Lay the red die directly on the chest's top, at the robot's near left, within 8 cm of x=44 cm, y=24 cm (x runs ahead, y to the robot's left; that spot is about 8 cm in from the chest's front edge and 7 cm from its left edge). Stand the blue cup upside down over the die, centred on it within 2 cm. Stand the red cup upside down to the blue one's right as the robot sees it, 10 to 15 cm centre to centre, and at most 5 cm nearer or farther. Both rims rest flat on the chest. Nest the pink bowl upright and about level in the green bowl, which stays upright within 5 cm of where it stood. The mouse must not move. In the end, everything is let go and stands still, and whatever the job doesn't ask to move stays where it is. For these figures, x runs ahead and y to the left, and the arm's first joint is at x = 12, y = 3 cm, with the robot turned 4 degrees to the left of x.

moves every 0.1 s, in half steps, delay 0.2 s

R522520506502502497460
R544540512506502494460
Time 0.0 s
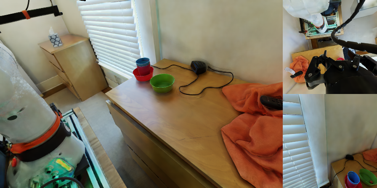C538 R453503378477595477449509586089e396439300

R559556514508504491460
R573566513508504491464
R580568510509504489474
R581564509507502488483
R581564509507502488492
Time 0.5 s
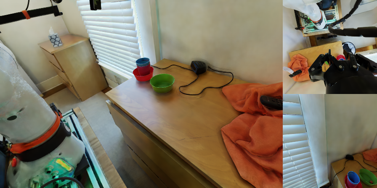C538 R461512382481597483452506588048e398438302

R581564509507502488500
R578562509507500488500
R581562509507500488500
R581564509508500486500
R578562509508502486500
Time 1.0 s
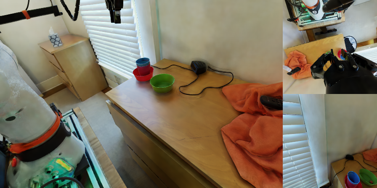C538 R475525386487599490455504589040e402437306

R579564508507502488500
R579562508507502488500
R577558508507500488500
R561544504505500491500
R552536503502498492500
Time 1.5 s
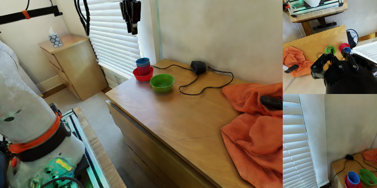C538 R487537389493600496458501591040e408436310

R547530503502498492500
R546526502502498492500
R542524500502498492500
R537522496502498492500
R533518496501498494500
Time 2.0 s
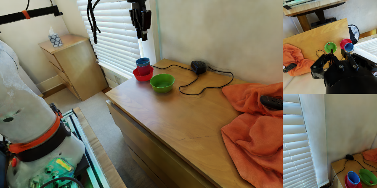C538 R493542391496600499459500591040e412436313

R531516495501498494500
R529514494
R529514494
R526514495500498496500
R525510494
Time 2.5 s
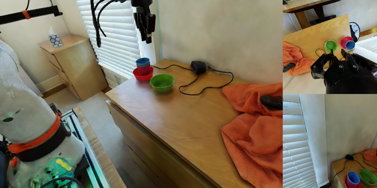C538 R496545391498600500460499591040e415436315

R520506493
R517502491
R516500493
R516500493
R513500494
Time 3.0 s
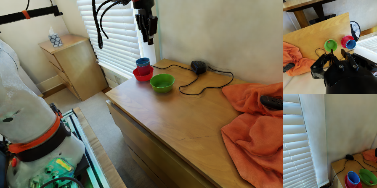C538 R497546392498600500460499591040e416436315

R508500495
R504500498
hold
hold
hold
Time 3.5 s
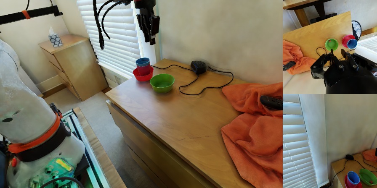C538 R499546391499600500459500591040e416436316

R504530498500490500492
R507560497500480500492
R509578493500474500494
R510592492500472500500
R510596492500468500500
R509588493500470500500
R508590495499470502500
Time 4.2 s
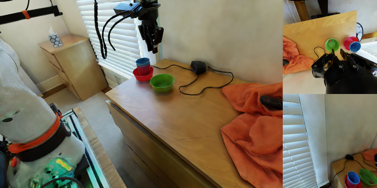C538 R501559390500600500445500584032e422436319

R509586496499470502500
R509582496500470500500
R508560498500478500500
R505550499500482500500
R505542499500484500500
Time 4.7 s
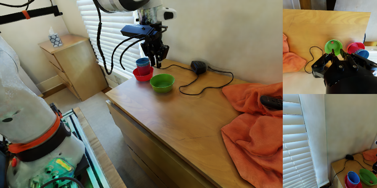C538 R502574388500600500430500572032e430438324

R505536499500486500500
R505534499500488500500
R504530498500490500500
R504524498500492500500
R505522496500492500500
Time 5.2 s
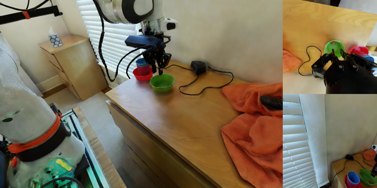C538 R503581388499600500424500565032e436440328

R507520497500494500500
R507520497499494497500
R505516499
R504510498
R501504498
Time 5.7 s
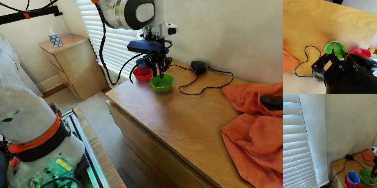C538 R504585388500600500421500561032e438441329

hold
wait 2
R500522496
R499544495
R496542495
R495552497
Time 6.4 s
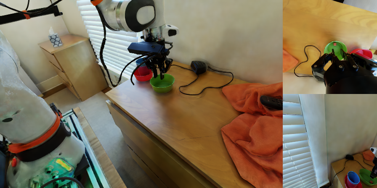C538 R504588387501600500420501561032e441442331

R497550498
R498546499
R498542499
R497536501
R496530502
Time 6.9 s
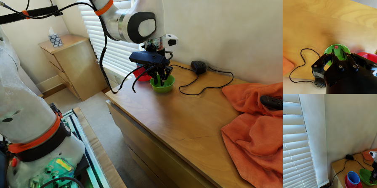C538 R503596386500600500420500560032e445445333

R498522503
R498520503
R498520503
R498518503
R498516503
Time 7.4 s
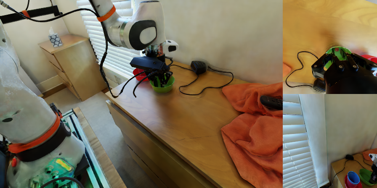C538 R503601386500600500420500560032e448447336

R500512504
R500508504
R500506504
R500504504
R499504506
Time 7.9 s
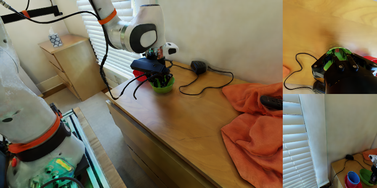C538 R503603386500600500420500560032e450448336

R499502506
R501502505
R502500504500500500468
R503500502500500500468
R503500499499500502471
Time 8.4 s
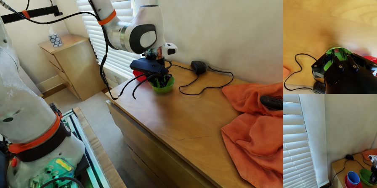C538 R502603386500600500421500561029e450448337

R503500499499500502480
R500500500499500502487
R498500499499498502487
R497500498499498502487
R497500498
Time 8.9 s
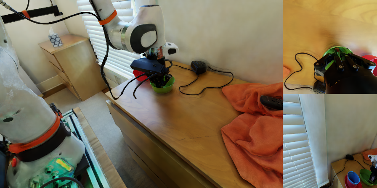C538 R503603387501600500421501561014e450448337

R497500498
hold
hold
hold
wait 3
R499456502
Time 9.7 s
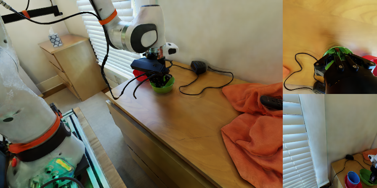C538 R503603387500600499421500561014e449448336

R500414507502502501490
R481392512503510499490
R461384514504518498490
R428414511504528498490
R403446507503536499490
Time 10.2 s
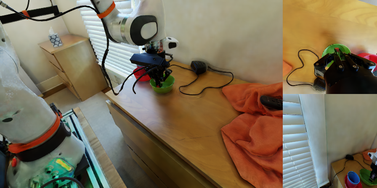C538 R503593388499600499421500562014e445445334

R391474503503538499490
R388490501503538499490
R391496500503540499490
R393498504505540499490
R421494504507532497490
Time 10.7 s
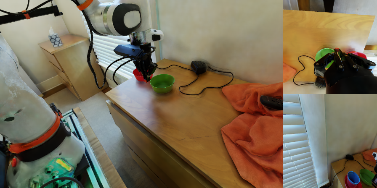C538 R486589390498600497433501575014e434440330

R422498505508534495490
R421502504508536495490
R414506507508538495490
R427522505508532495490
R447532503507524497490
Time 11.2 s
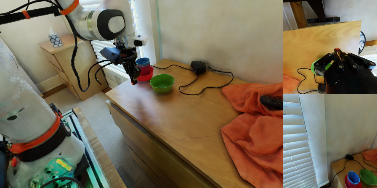C538 R469592391498600497449502586014e429439329

R467538501507518497490
R481540500505514496490
R486538503505512496490
R490528506504510498490
R495524504505508499490
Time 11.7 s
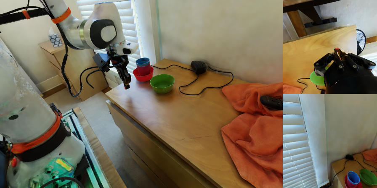C538 R463598391499600498456502590014e430440332

R500520504505508499490
R501520505505506496490
R502522504505506496490
R501522505504506498490
R500520507505506499490
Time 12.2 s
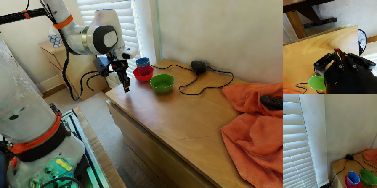C538 R462601391499600498456502590014e434442335

R502514508505506499490
R503508511504506498490
R503504511504506498490
R504500512504504498490
R504500509504504498490
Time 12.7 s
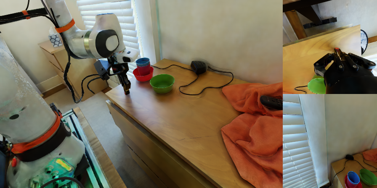C538 R462604390499600498457501590014e436443336

R504500509504504498490
R502500508504504498490
R501500505
hold
hold
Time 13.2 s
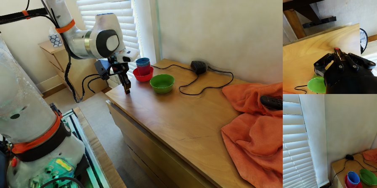C538 R462603392500600499458500591014e436443337

hold
hold
hold
R499500497500500500522
R499500497500500500522
R499500497500500500522
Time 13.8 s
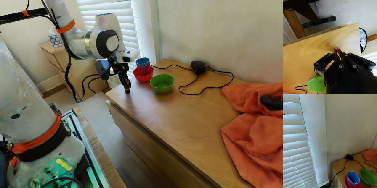C538 R462603392500600500459500591014e436443337

R499500497500500500513
R499500497500500500505
hold
hold
hold
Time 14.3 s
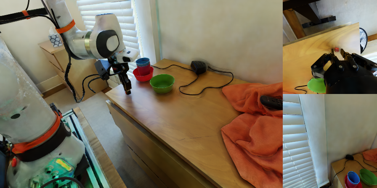C538 R462604392500600500459500591036e434442336

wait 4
R504454505501504503540
R508408507501506505540
R517368515501514514540
R524342522501520522540
R530346532501526529532
R530360539505530535523
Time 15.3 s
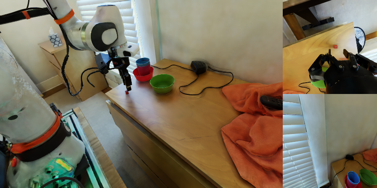C538 R465592393495600500466498594066e429440331

R530394543506532541514
R531424546506534545505
R529454552506534548500
R531472558508536549500
R529490564508536549500
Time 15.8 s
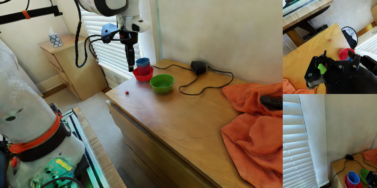C538 R473572398477597505490493599089e424437324

R531498570507536551500
R531502572507538551500
R532502575507538551500
R534498576508540549500
R534496576508540549500
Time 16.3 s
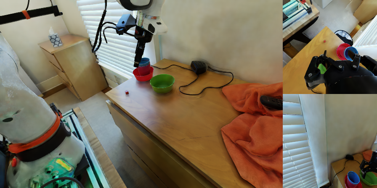C538 R481572405455588517519491598089e438442330

R522492564508528537500
R521490562509526536500
R515486560510524534500
R514482559510524534500
R510482550510518527500
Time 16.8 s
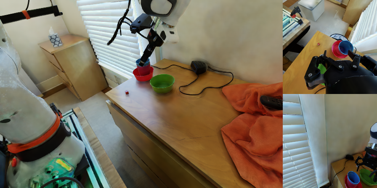C538 R487574411445579527537495593089e449447334

R509482547509516524500
R506480545509514524500
R506478545509514524500
R508478545509514524500
R508480545510514522500
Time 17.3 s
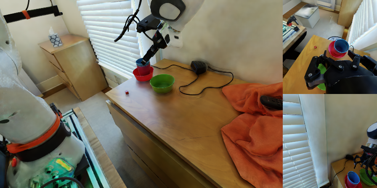C538 R490575414440573533547498588089e455450336

R508480545510514522500
R504478540509510520500
R499478537510506515500
R497476533509504512500
R493474531510504511500
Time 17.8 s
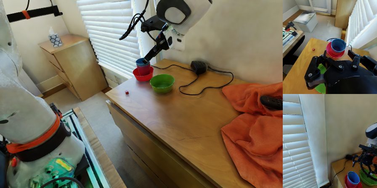C538 R493575416438569537552501585089e458453337

R492474530508502510500
R492474530508502510500
R495480525508502507500
R496488519506500506500
R496496511
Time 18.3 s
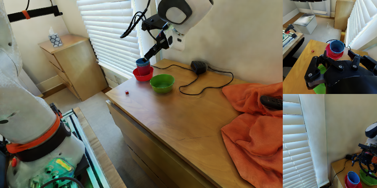C538 R492572419436565540554501584089e459453337

R497502505
hold
hold
hold
hold
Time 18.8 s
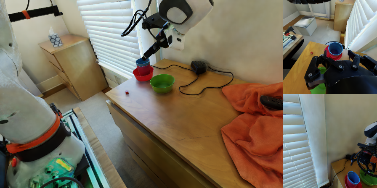C538 R491572421435564541553501585089e459454337

hold
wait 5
R487522506
R475544515
R465564519
R466576522
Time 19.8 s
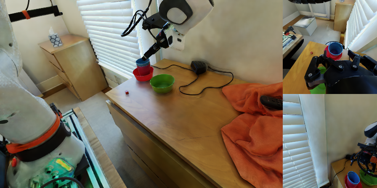C538 R491573421434563541553500585089e460455338

R474568517
R480560514
R486548512498504496500
R489542510499504495500
R489536510499502495500
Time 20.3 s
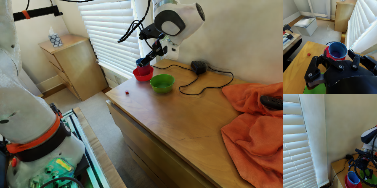C538 R485583424433562541552501585089e463458341

R489532507
R490532506
R491532507
R492530505
R493526503
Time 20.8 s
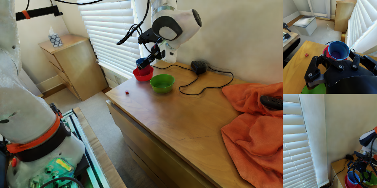C538 R484587425433562541552500585089e464460342

R495524504
R496520502498504496500
R496518502498504496500
R499516502498502496500
R497516501499502495500
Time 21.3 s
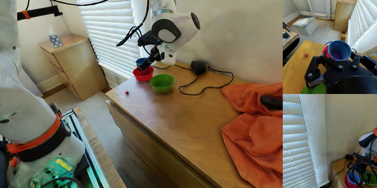C538 R483589426433562541553501585089e464461343

R499516502499502495500
R497512501
R497508498498500496460
R499504497498500499460
R502500497498500499460
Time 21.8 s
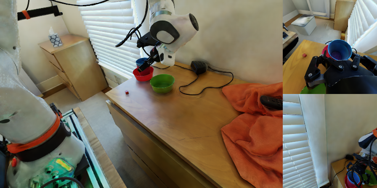C538 R482591426435564541553500585081e464461343

R504498498500500500460
R505498496500500500460
R504498498500500500460
R502498497498500499460
R502498497
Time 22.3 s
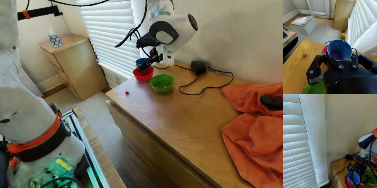C538 R483591426435564541554500584075e464461344

hold
hold
hold
hold
hold
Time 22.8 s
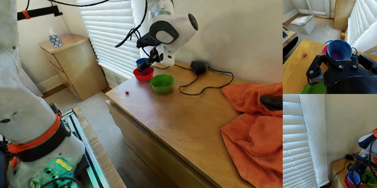C538 R483590426436564541554500584075e462458343

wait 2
R498460499
R498422499
R497392493
R494376487496500500490
R488410453483500490490
R484450425474500482490
R478488401465500477490
R477512393462502470490
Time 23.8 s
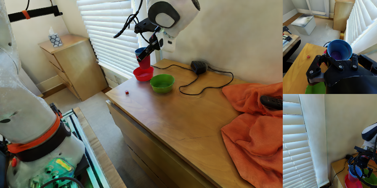C538 R484574424438568539554501584075e455452339

R482516417469502474490
R484516418469504474490
R486516415468504472490
R492512428472502476490
R490512422471502474490
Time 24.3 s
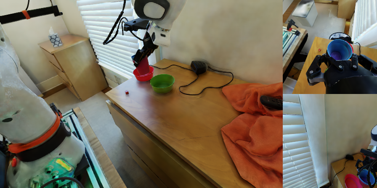C538 R482577406451584522555510583075e443444333

R492514416468502472490
R493512430475502476490
R491512425473504475490
R493514419470504473490
R495510430475502476490
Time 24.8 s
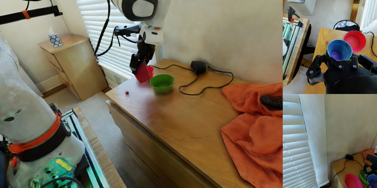C538 R480580394462592509557516581075e436441329

R493512426471502474490
R494514420469502470490
R496512437476502474490
R493516438474502473490
R493520438471502471490
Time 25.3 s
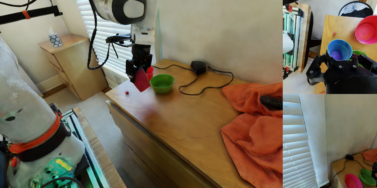C538 R479584378478597489561522576075e431439326

R494532448465500465490
R491544460463500464490
R489550487465498465490
R491554504469500470490
R495552516475500476490
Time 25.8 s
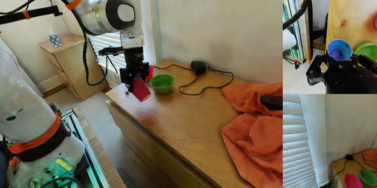C538 R477589368498594467567526570075e430439327

R499548521477500479490
R504540521480500483490
R507534520480500486490
R508528518481500489490
R508526518481500489490
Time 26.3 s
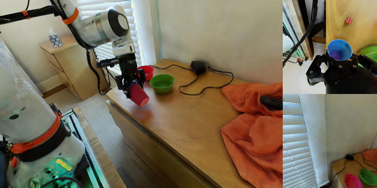C538 R476596369509589456570526567075e435442335

R505524519480500486490
R505526519479498485490
R503522518484498488490
R503518518490498494490
R507512516493498496490
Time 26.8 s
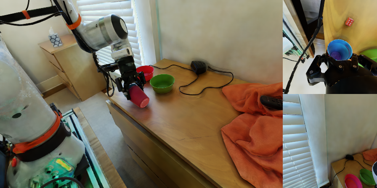C538 R475598369515584448572527564075e438445340

R509506512
R509504512
R507504511
R504506509
R500506507
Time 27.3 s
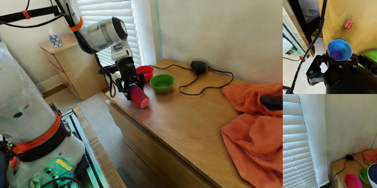C538 R476599371517583446572527564075e439446343

R501506503
hold
hold
hold
hold
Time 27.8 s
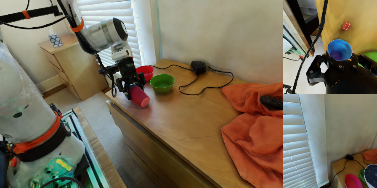C538 R476600372517582445572527564075e440447344

hold
hold
hold
hold
R497500501502500501514
R497500501502500501514
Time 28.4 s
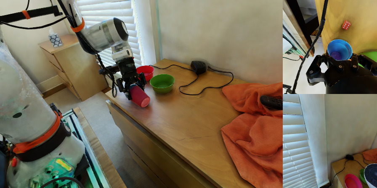C538 R476600371517582445572527563075e441447344

R497500501502500501514
R497500501502500501508
hold
hold
hold
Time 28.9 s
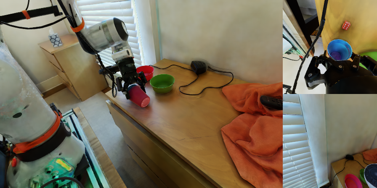C538 R476600372517582445572527564089e441447344

hold
hold
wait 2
R501494498513504510500
R503492499525510520500
R502488497537514527500
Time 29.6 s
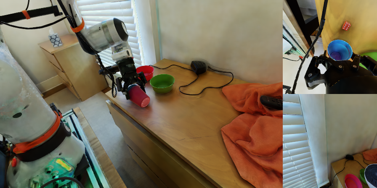C538 R476601372517583447572527564089e441447343

R506480494541516529500
R503478490543514530500
R500478493544514528500
R497482493545512529500
R496484495544512528500
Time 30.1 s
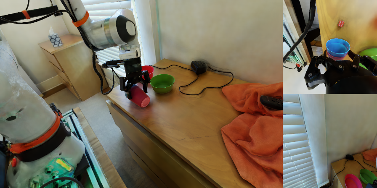C538 R478600372495595469573525564089e440443335

R495488497544512528500
R496490500544510528500
R495492501546510528500
R495494504546510528500
R495494504546510528500
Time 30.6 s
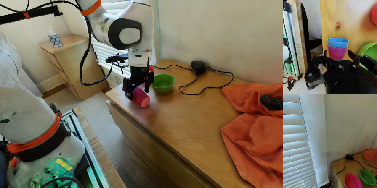C538 R478598371474597501575519564089e438441328

R491496507545508529500
R489496510546508532500
R492500514548506533500
R496502519551506535500
R502506520552508533500
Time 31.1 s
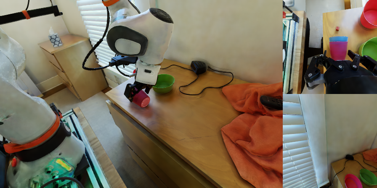C538 R476597369460587529575513564089e443442324

R506508522554508534500
R507510523554508534500
R509510524554506534500
R512512523554506534500
R513512522552506531500
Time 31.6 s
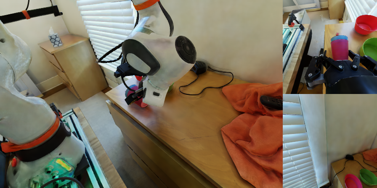C538 R475597369448566554576507565089e456447321

R514512523548506529500
R514512520537504524500
R514508520528504519500
R514504520520502514500
R510500518513502510500
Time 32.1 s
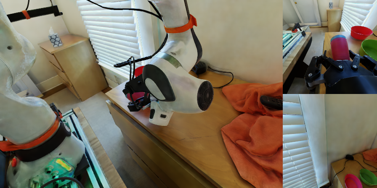C538 R476599369442546567576502565089e468455317

R509496517509502508500
R508496514508502507500
R508494514506502506500
R508498510504502505500
R506502506502502504460
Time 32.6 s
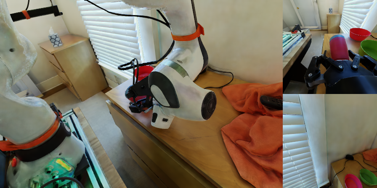C538 R476599371441542569576501565089e472459316

R501504503501500503460
R499504502499500502460
R496502502500500500460
R499500502500500500460
R497500501498500499460
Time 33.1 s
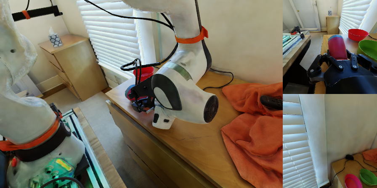C538 R477599372441539570577502564068e474460316

R498500499498500499460
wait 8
R500498500491500495490
R499494502486500489490
R498492503475500483490
R497488505468500479490
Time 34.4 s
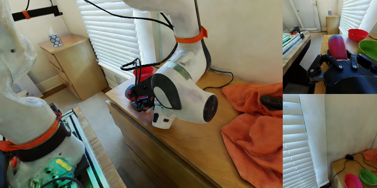C538 R477599372441541570577502564068e471458317

R496486507461500475490
R495484509456500472490
R492482509453500470490
R489480510451502469490
R488478512449502468490
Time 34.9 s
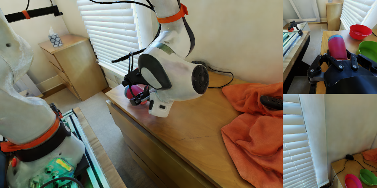C538 R477597374447562559576504565068e459449321

R485476510449500468490
R482476510451498469490
R480476509450496470490
R480476509450496470490
R481476512451496469490
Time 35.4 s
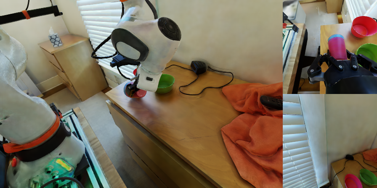C538 R475594378462585537578508562068e440441325

R482478515452496467490
R482480515453496465490
R482482515456496464490
R482484515457496463490
R484486516457496463490
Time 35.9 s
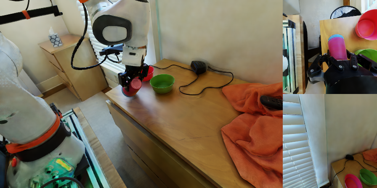C538 R471590382482598505578511561068e427438326

R485488517460494462490
R484490519461494460490
R486490520461496460490
R487494522461498460490
R488498528464498462490
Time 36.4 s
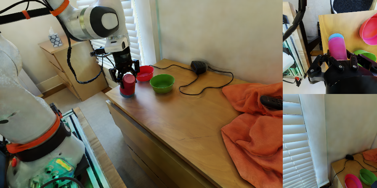C538 R467589384507598481578507562068e424438328

R493502528473498470490
R497508528479498476490
R499510525480500479490
R500512523481500477490
R500510523483500481490
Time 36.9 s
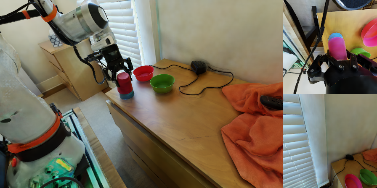C538 R463588386523592468579502562068e425439331

R499512525485498482490
R501510526483498481490
R505508524489498484490
R506508522493498489490
R509506520495498492490
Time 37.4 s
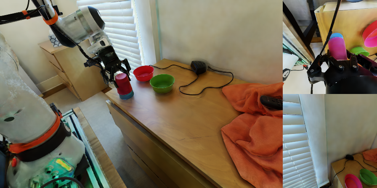C538 R461589387533585460579498561068e430441337

R511502516496498495490
R513500517
R511500516
R508500514
R504502509
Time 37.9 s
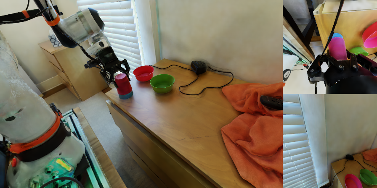C538 R462590388535584458579498561068e432443339

R502502504
hold
hold
R502500497
hold
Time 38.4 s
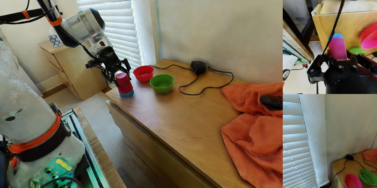C538 R462590390535584458579498562068e434444340

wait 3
R501468498
R501436498
R499404497
R498382496
R498376492
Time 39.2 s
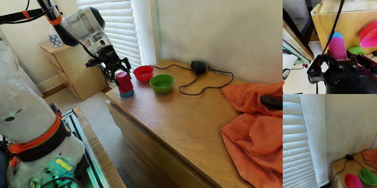C538 R463584390535583458579498561068e429442337

R499378486
R514416457500496500490
R527454432497496501490
R529484424
R534504416498498503490
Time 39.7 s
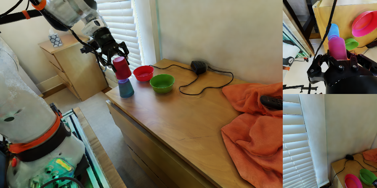C538 R466569388538582458578496563068e417438328

R539514419501496503490
R541514424502494501490
R547520425503492499490
R548526426501492498490
R541524438503492499490
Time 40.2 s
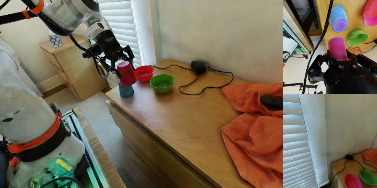C538 R474572372539580454578498563068e412437323

R529546455502494501490
R520564470503494502490
R513570482504496500490
R502580492
R497578501504500505490
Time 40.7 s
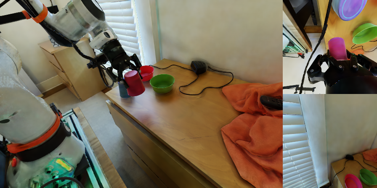C538 R480578364542579455575497566068e415437324

R493572508506502506490
R496562511506502506490
R498552515506502506490
R499542513504502505490
R500534512504502505490
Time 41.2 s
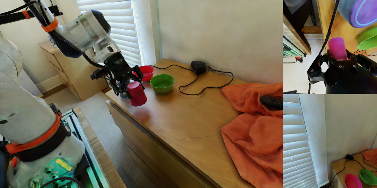C538 R479589362542579455575498566068e427439330

R501530510
R502528508
R503528507
R501528505
R501524505
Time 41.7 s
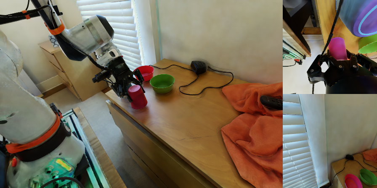C538 R479593363542579455575498566068e433441332

R501518505
R501512505
R504508505
R502506504
R502506504
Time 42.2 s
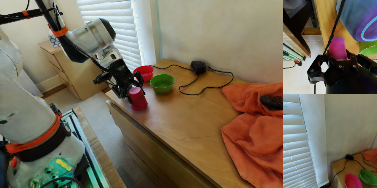C538 R479595363541580455575498566068e435442333

R500506504
R498504503
R496502502
R496500502
hold
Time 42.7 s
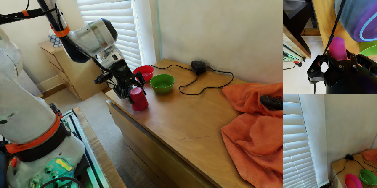C538 R480596364540580456576498565068e436442334

hold
hold
hold
hold
hold
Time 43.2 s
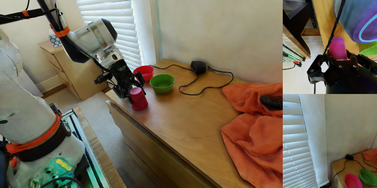C538 R479596364540580456576498565068e436442334

R499500497500500500514
R499500497500500500512
R499500497500500500512
R499500497500500500506
hold
hold
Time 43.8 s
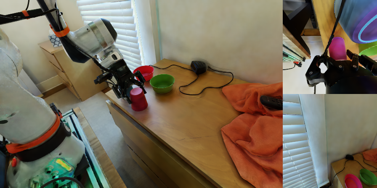C538 R479596364540580456576498565080e436442333

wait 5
R498454503505502508500
R494408506510504515500
R498380520513504522500
R507362532514502523500
R516392551516500521500
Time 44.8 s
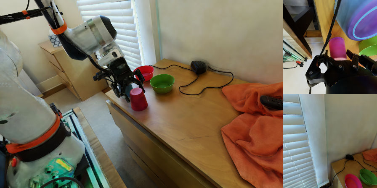C538 R478588367531585458578502562080e428440330

R517430566514500520500
R517466580510500522500
R516490591507502527460
R516502598506504529460
R516510603506506534462
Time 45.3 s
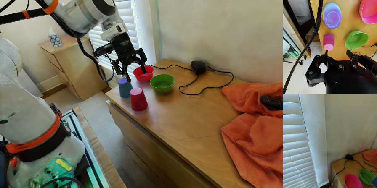C538 R483575379525591468578501563072e420437325

R508512577502504527472
R510514578501504529481
R509514582504504528490
R514512594505504531500
R509510575504504525500
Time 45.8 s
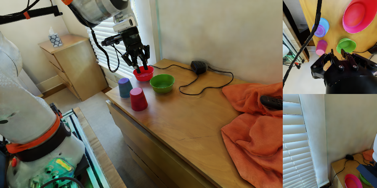C538 R487576392515595472579506561038e430440330

R510512578502502527500
R508514584504502528500
R510512597505502531500
R505510578504502525500
R506510583504502528500
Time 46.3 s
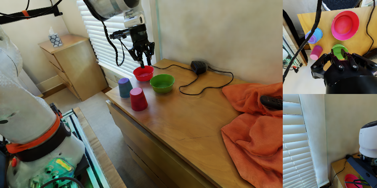C538 R491578405505597476579510560038e441444335

R506512587506502529500
R506510595506502529500
R503508581505502526500
R501508573504502525500
R498506566504500525500
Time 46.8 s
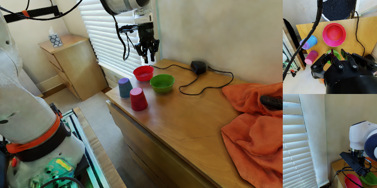C538 R496579420495598482579515559038e452451341

R496504561503500523500
R495502555504500521500
R492500549502500520500
R490498541500498519500
R488498535501498517500
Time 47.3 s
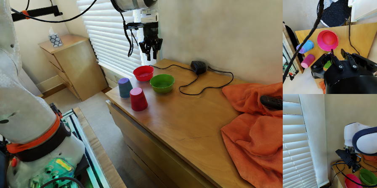C538 R499581428489598484579518558038e458457345

R487498534501498517500
R486496531501498517500
R486496531501498517500
R485496526500498516500
R483496520501498514500
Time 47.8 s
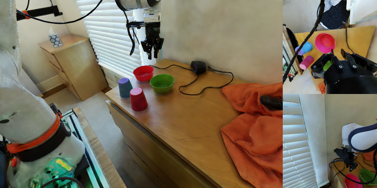C538 R500581432486598485579520558038e460459347

R482494515499498513500
R481494512499498513500
R481492512500498512500
R479492511500498512500
R485494510501498510500
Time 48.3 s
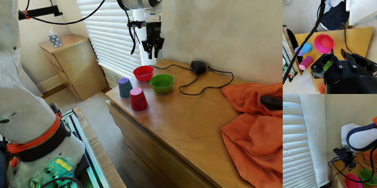C538 R500581433485598485578521558038e461461348

R491496507500498507500
R496500502
hold
hold
hold
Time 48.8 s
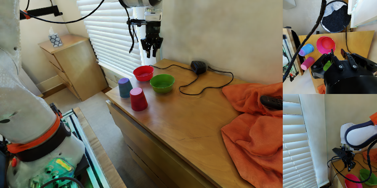C538 R498581434480597485577524559038e461462348

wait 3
R496522495
R492542493
R492548493
R492554493
R494552494
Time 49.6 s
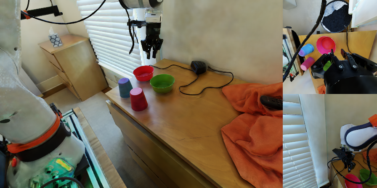C538 R497584433479597485576526559038e462463349

R497546493
R499538495
R500532496501500494500
R500528496501500494500
R500526496501500494500
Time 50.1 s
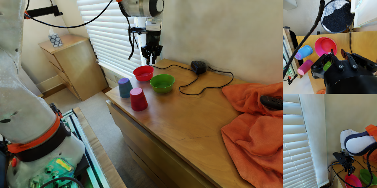C538 R495591432478596485576527559038e464465351

R500526496501500494500
R500522496502500492500
R503520495502500492500
R503516495502500492500
R505514496500500493500
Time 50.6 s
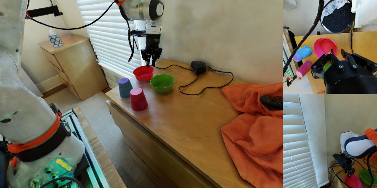C538 R495594432477596485576527559038e464466351

R505512496500500493500
R504510498500500493500
R505508499500500493462
R505508499500500493462
R507508497501500494465
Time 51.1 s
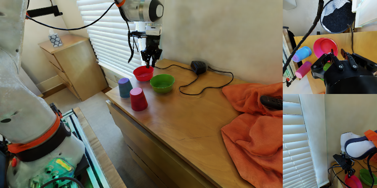C538 R494595432478596485576527559035e464466351

R504506498501500494475
R502504497500500496484
R500500496499500497493
R499498497
R499498497
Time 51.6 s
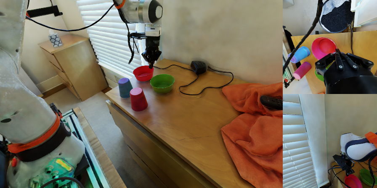C538 R495596432480597485577524559003e464466351

R499498497
R499498497
R499498497
R499498497
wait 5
R499454497
R502408497
R514390476
R525384454
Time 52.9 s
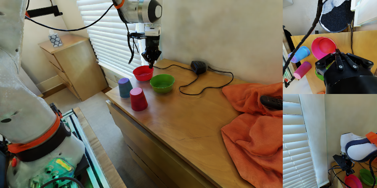C538 R497592432483597485577523559003e462463349

R533414436500500507497
R539448423501500510497
R539476419503500511497
R523490442503498511497
R526494445503498511497
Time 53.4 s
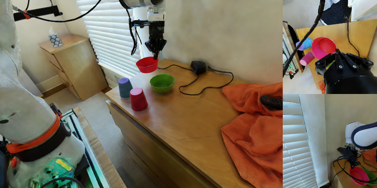C538 R506579420484597484579522558003e459456343

R531492448504498509497
R539492442505498508497
R530490457505498508497
R534494455508498507497
R536498456508498507497
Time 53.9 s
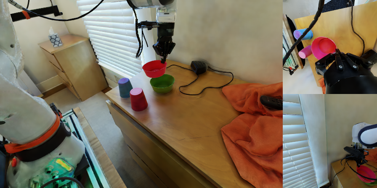C538 R514580408483597483578524557003e460455339

R536502459508498507497
R524518472508498507497
R509532489508498507497
R496536502506498506497
R491540511506498506497
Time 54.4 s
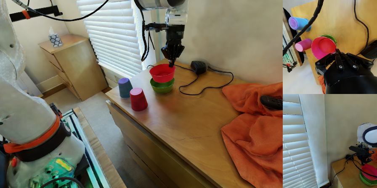C538 R520582399483597483578524557003e461455336

R494538515506496506497
R498534515506498506497
R501528514504498505497
R502522515505498503497
R502520515505496503497
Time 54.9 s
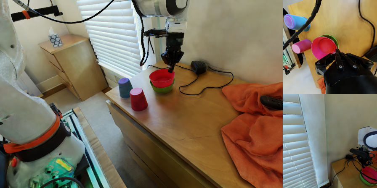C538 R518588398482597484578524557003e463456336

R501520514505496503497
R500522512
R502520513
R504516512
R504512512
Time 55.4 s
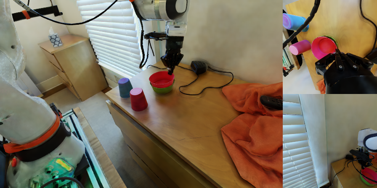C538 R518591398482597485578524558003e464457337

R506508513
R505506515
R503504514
R504504512
R504502512
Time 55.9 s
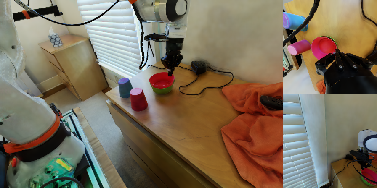C538 R518592399482597485577524559003e464457337

R504500509
R501498505
hold
R496498500
R495498497
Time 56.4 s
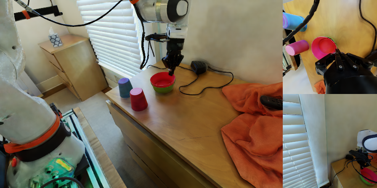C538 R519592400481597486577523560003e465458338

R495498497
R495498497
R495498497
R496498495
R498498496
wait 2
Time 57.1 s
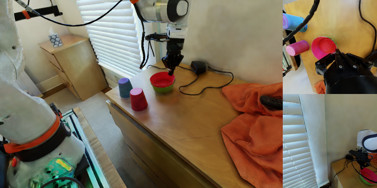C538 R519592400480597486577524559003e465458338

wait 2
R500498500498500499523
R500498500498500499523
R500498500498500499521
R501498498498500499512
hold
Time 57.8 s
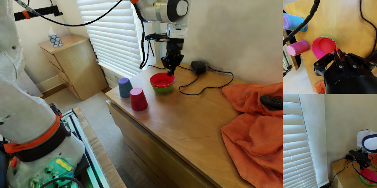C538 R518592400480597485577525559023e465458338

hold
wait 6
R505460503
R510420506
R508386507
R500366507
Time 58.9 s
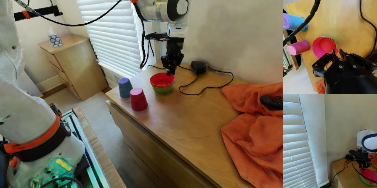C538 R520587400481597484577525559026e462456337

R485360502503500502540
R473362498505500503540
R474406496507498504540
R480450498507498504540
R484488500506498506540
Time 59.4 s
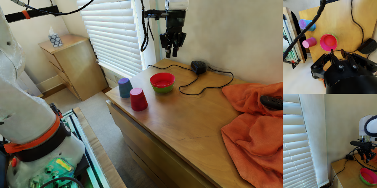C538 R520564400483597483578524557047e455450334

R486512501505498508533
R486518501505498508524
R489514503506498506515
R493512503506498506507
R500508504505498503500
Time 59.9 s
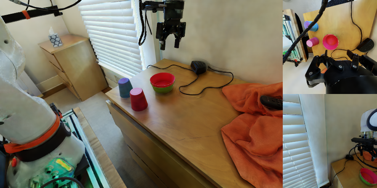C538 R518562399482597483578525558089e451448333

R503504507
R503504507
R503502507
R501502505
hold
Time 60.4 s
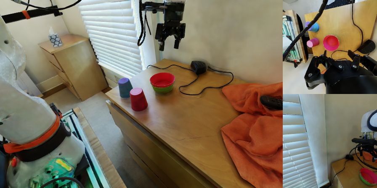C538 R517562400480597485577525559089e452448333

hold
hold
hold
hold
hold
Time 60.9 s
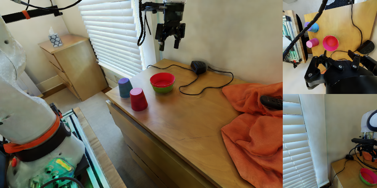C538 R517563400480597486577524559089e452448333

hold
hold
hold
hold
hold
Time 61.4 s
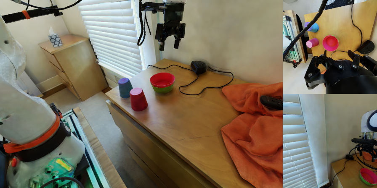C538 R517563400480597486577524559089e452448333

hold
hold
hold
hold
hold
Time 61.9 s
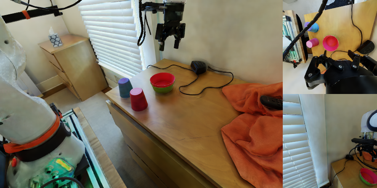C538 R517563400480597486577524559089e452448333

done
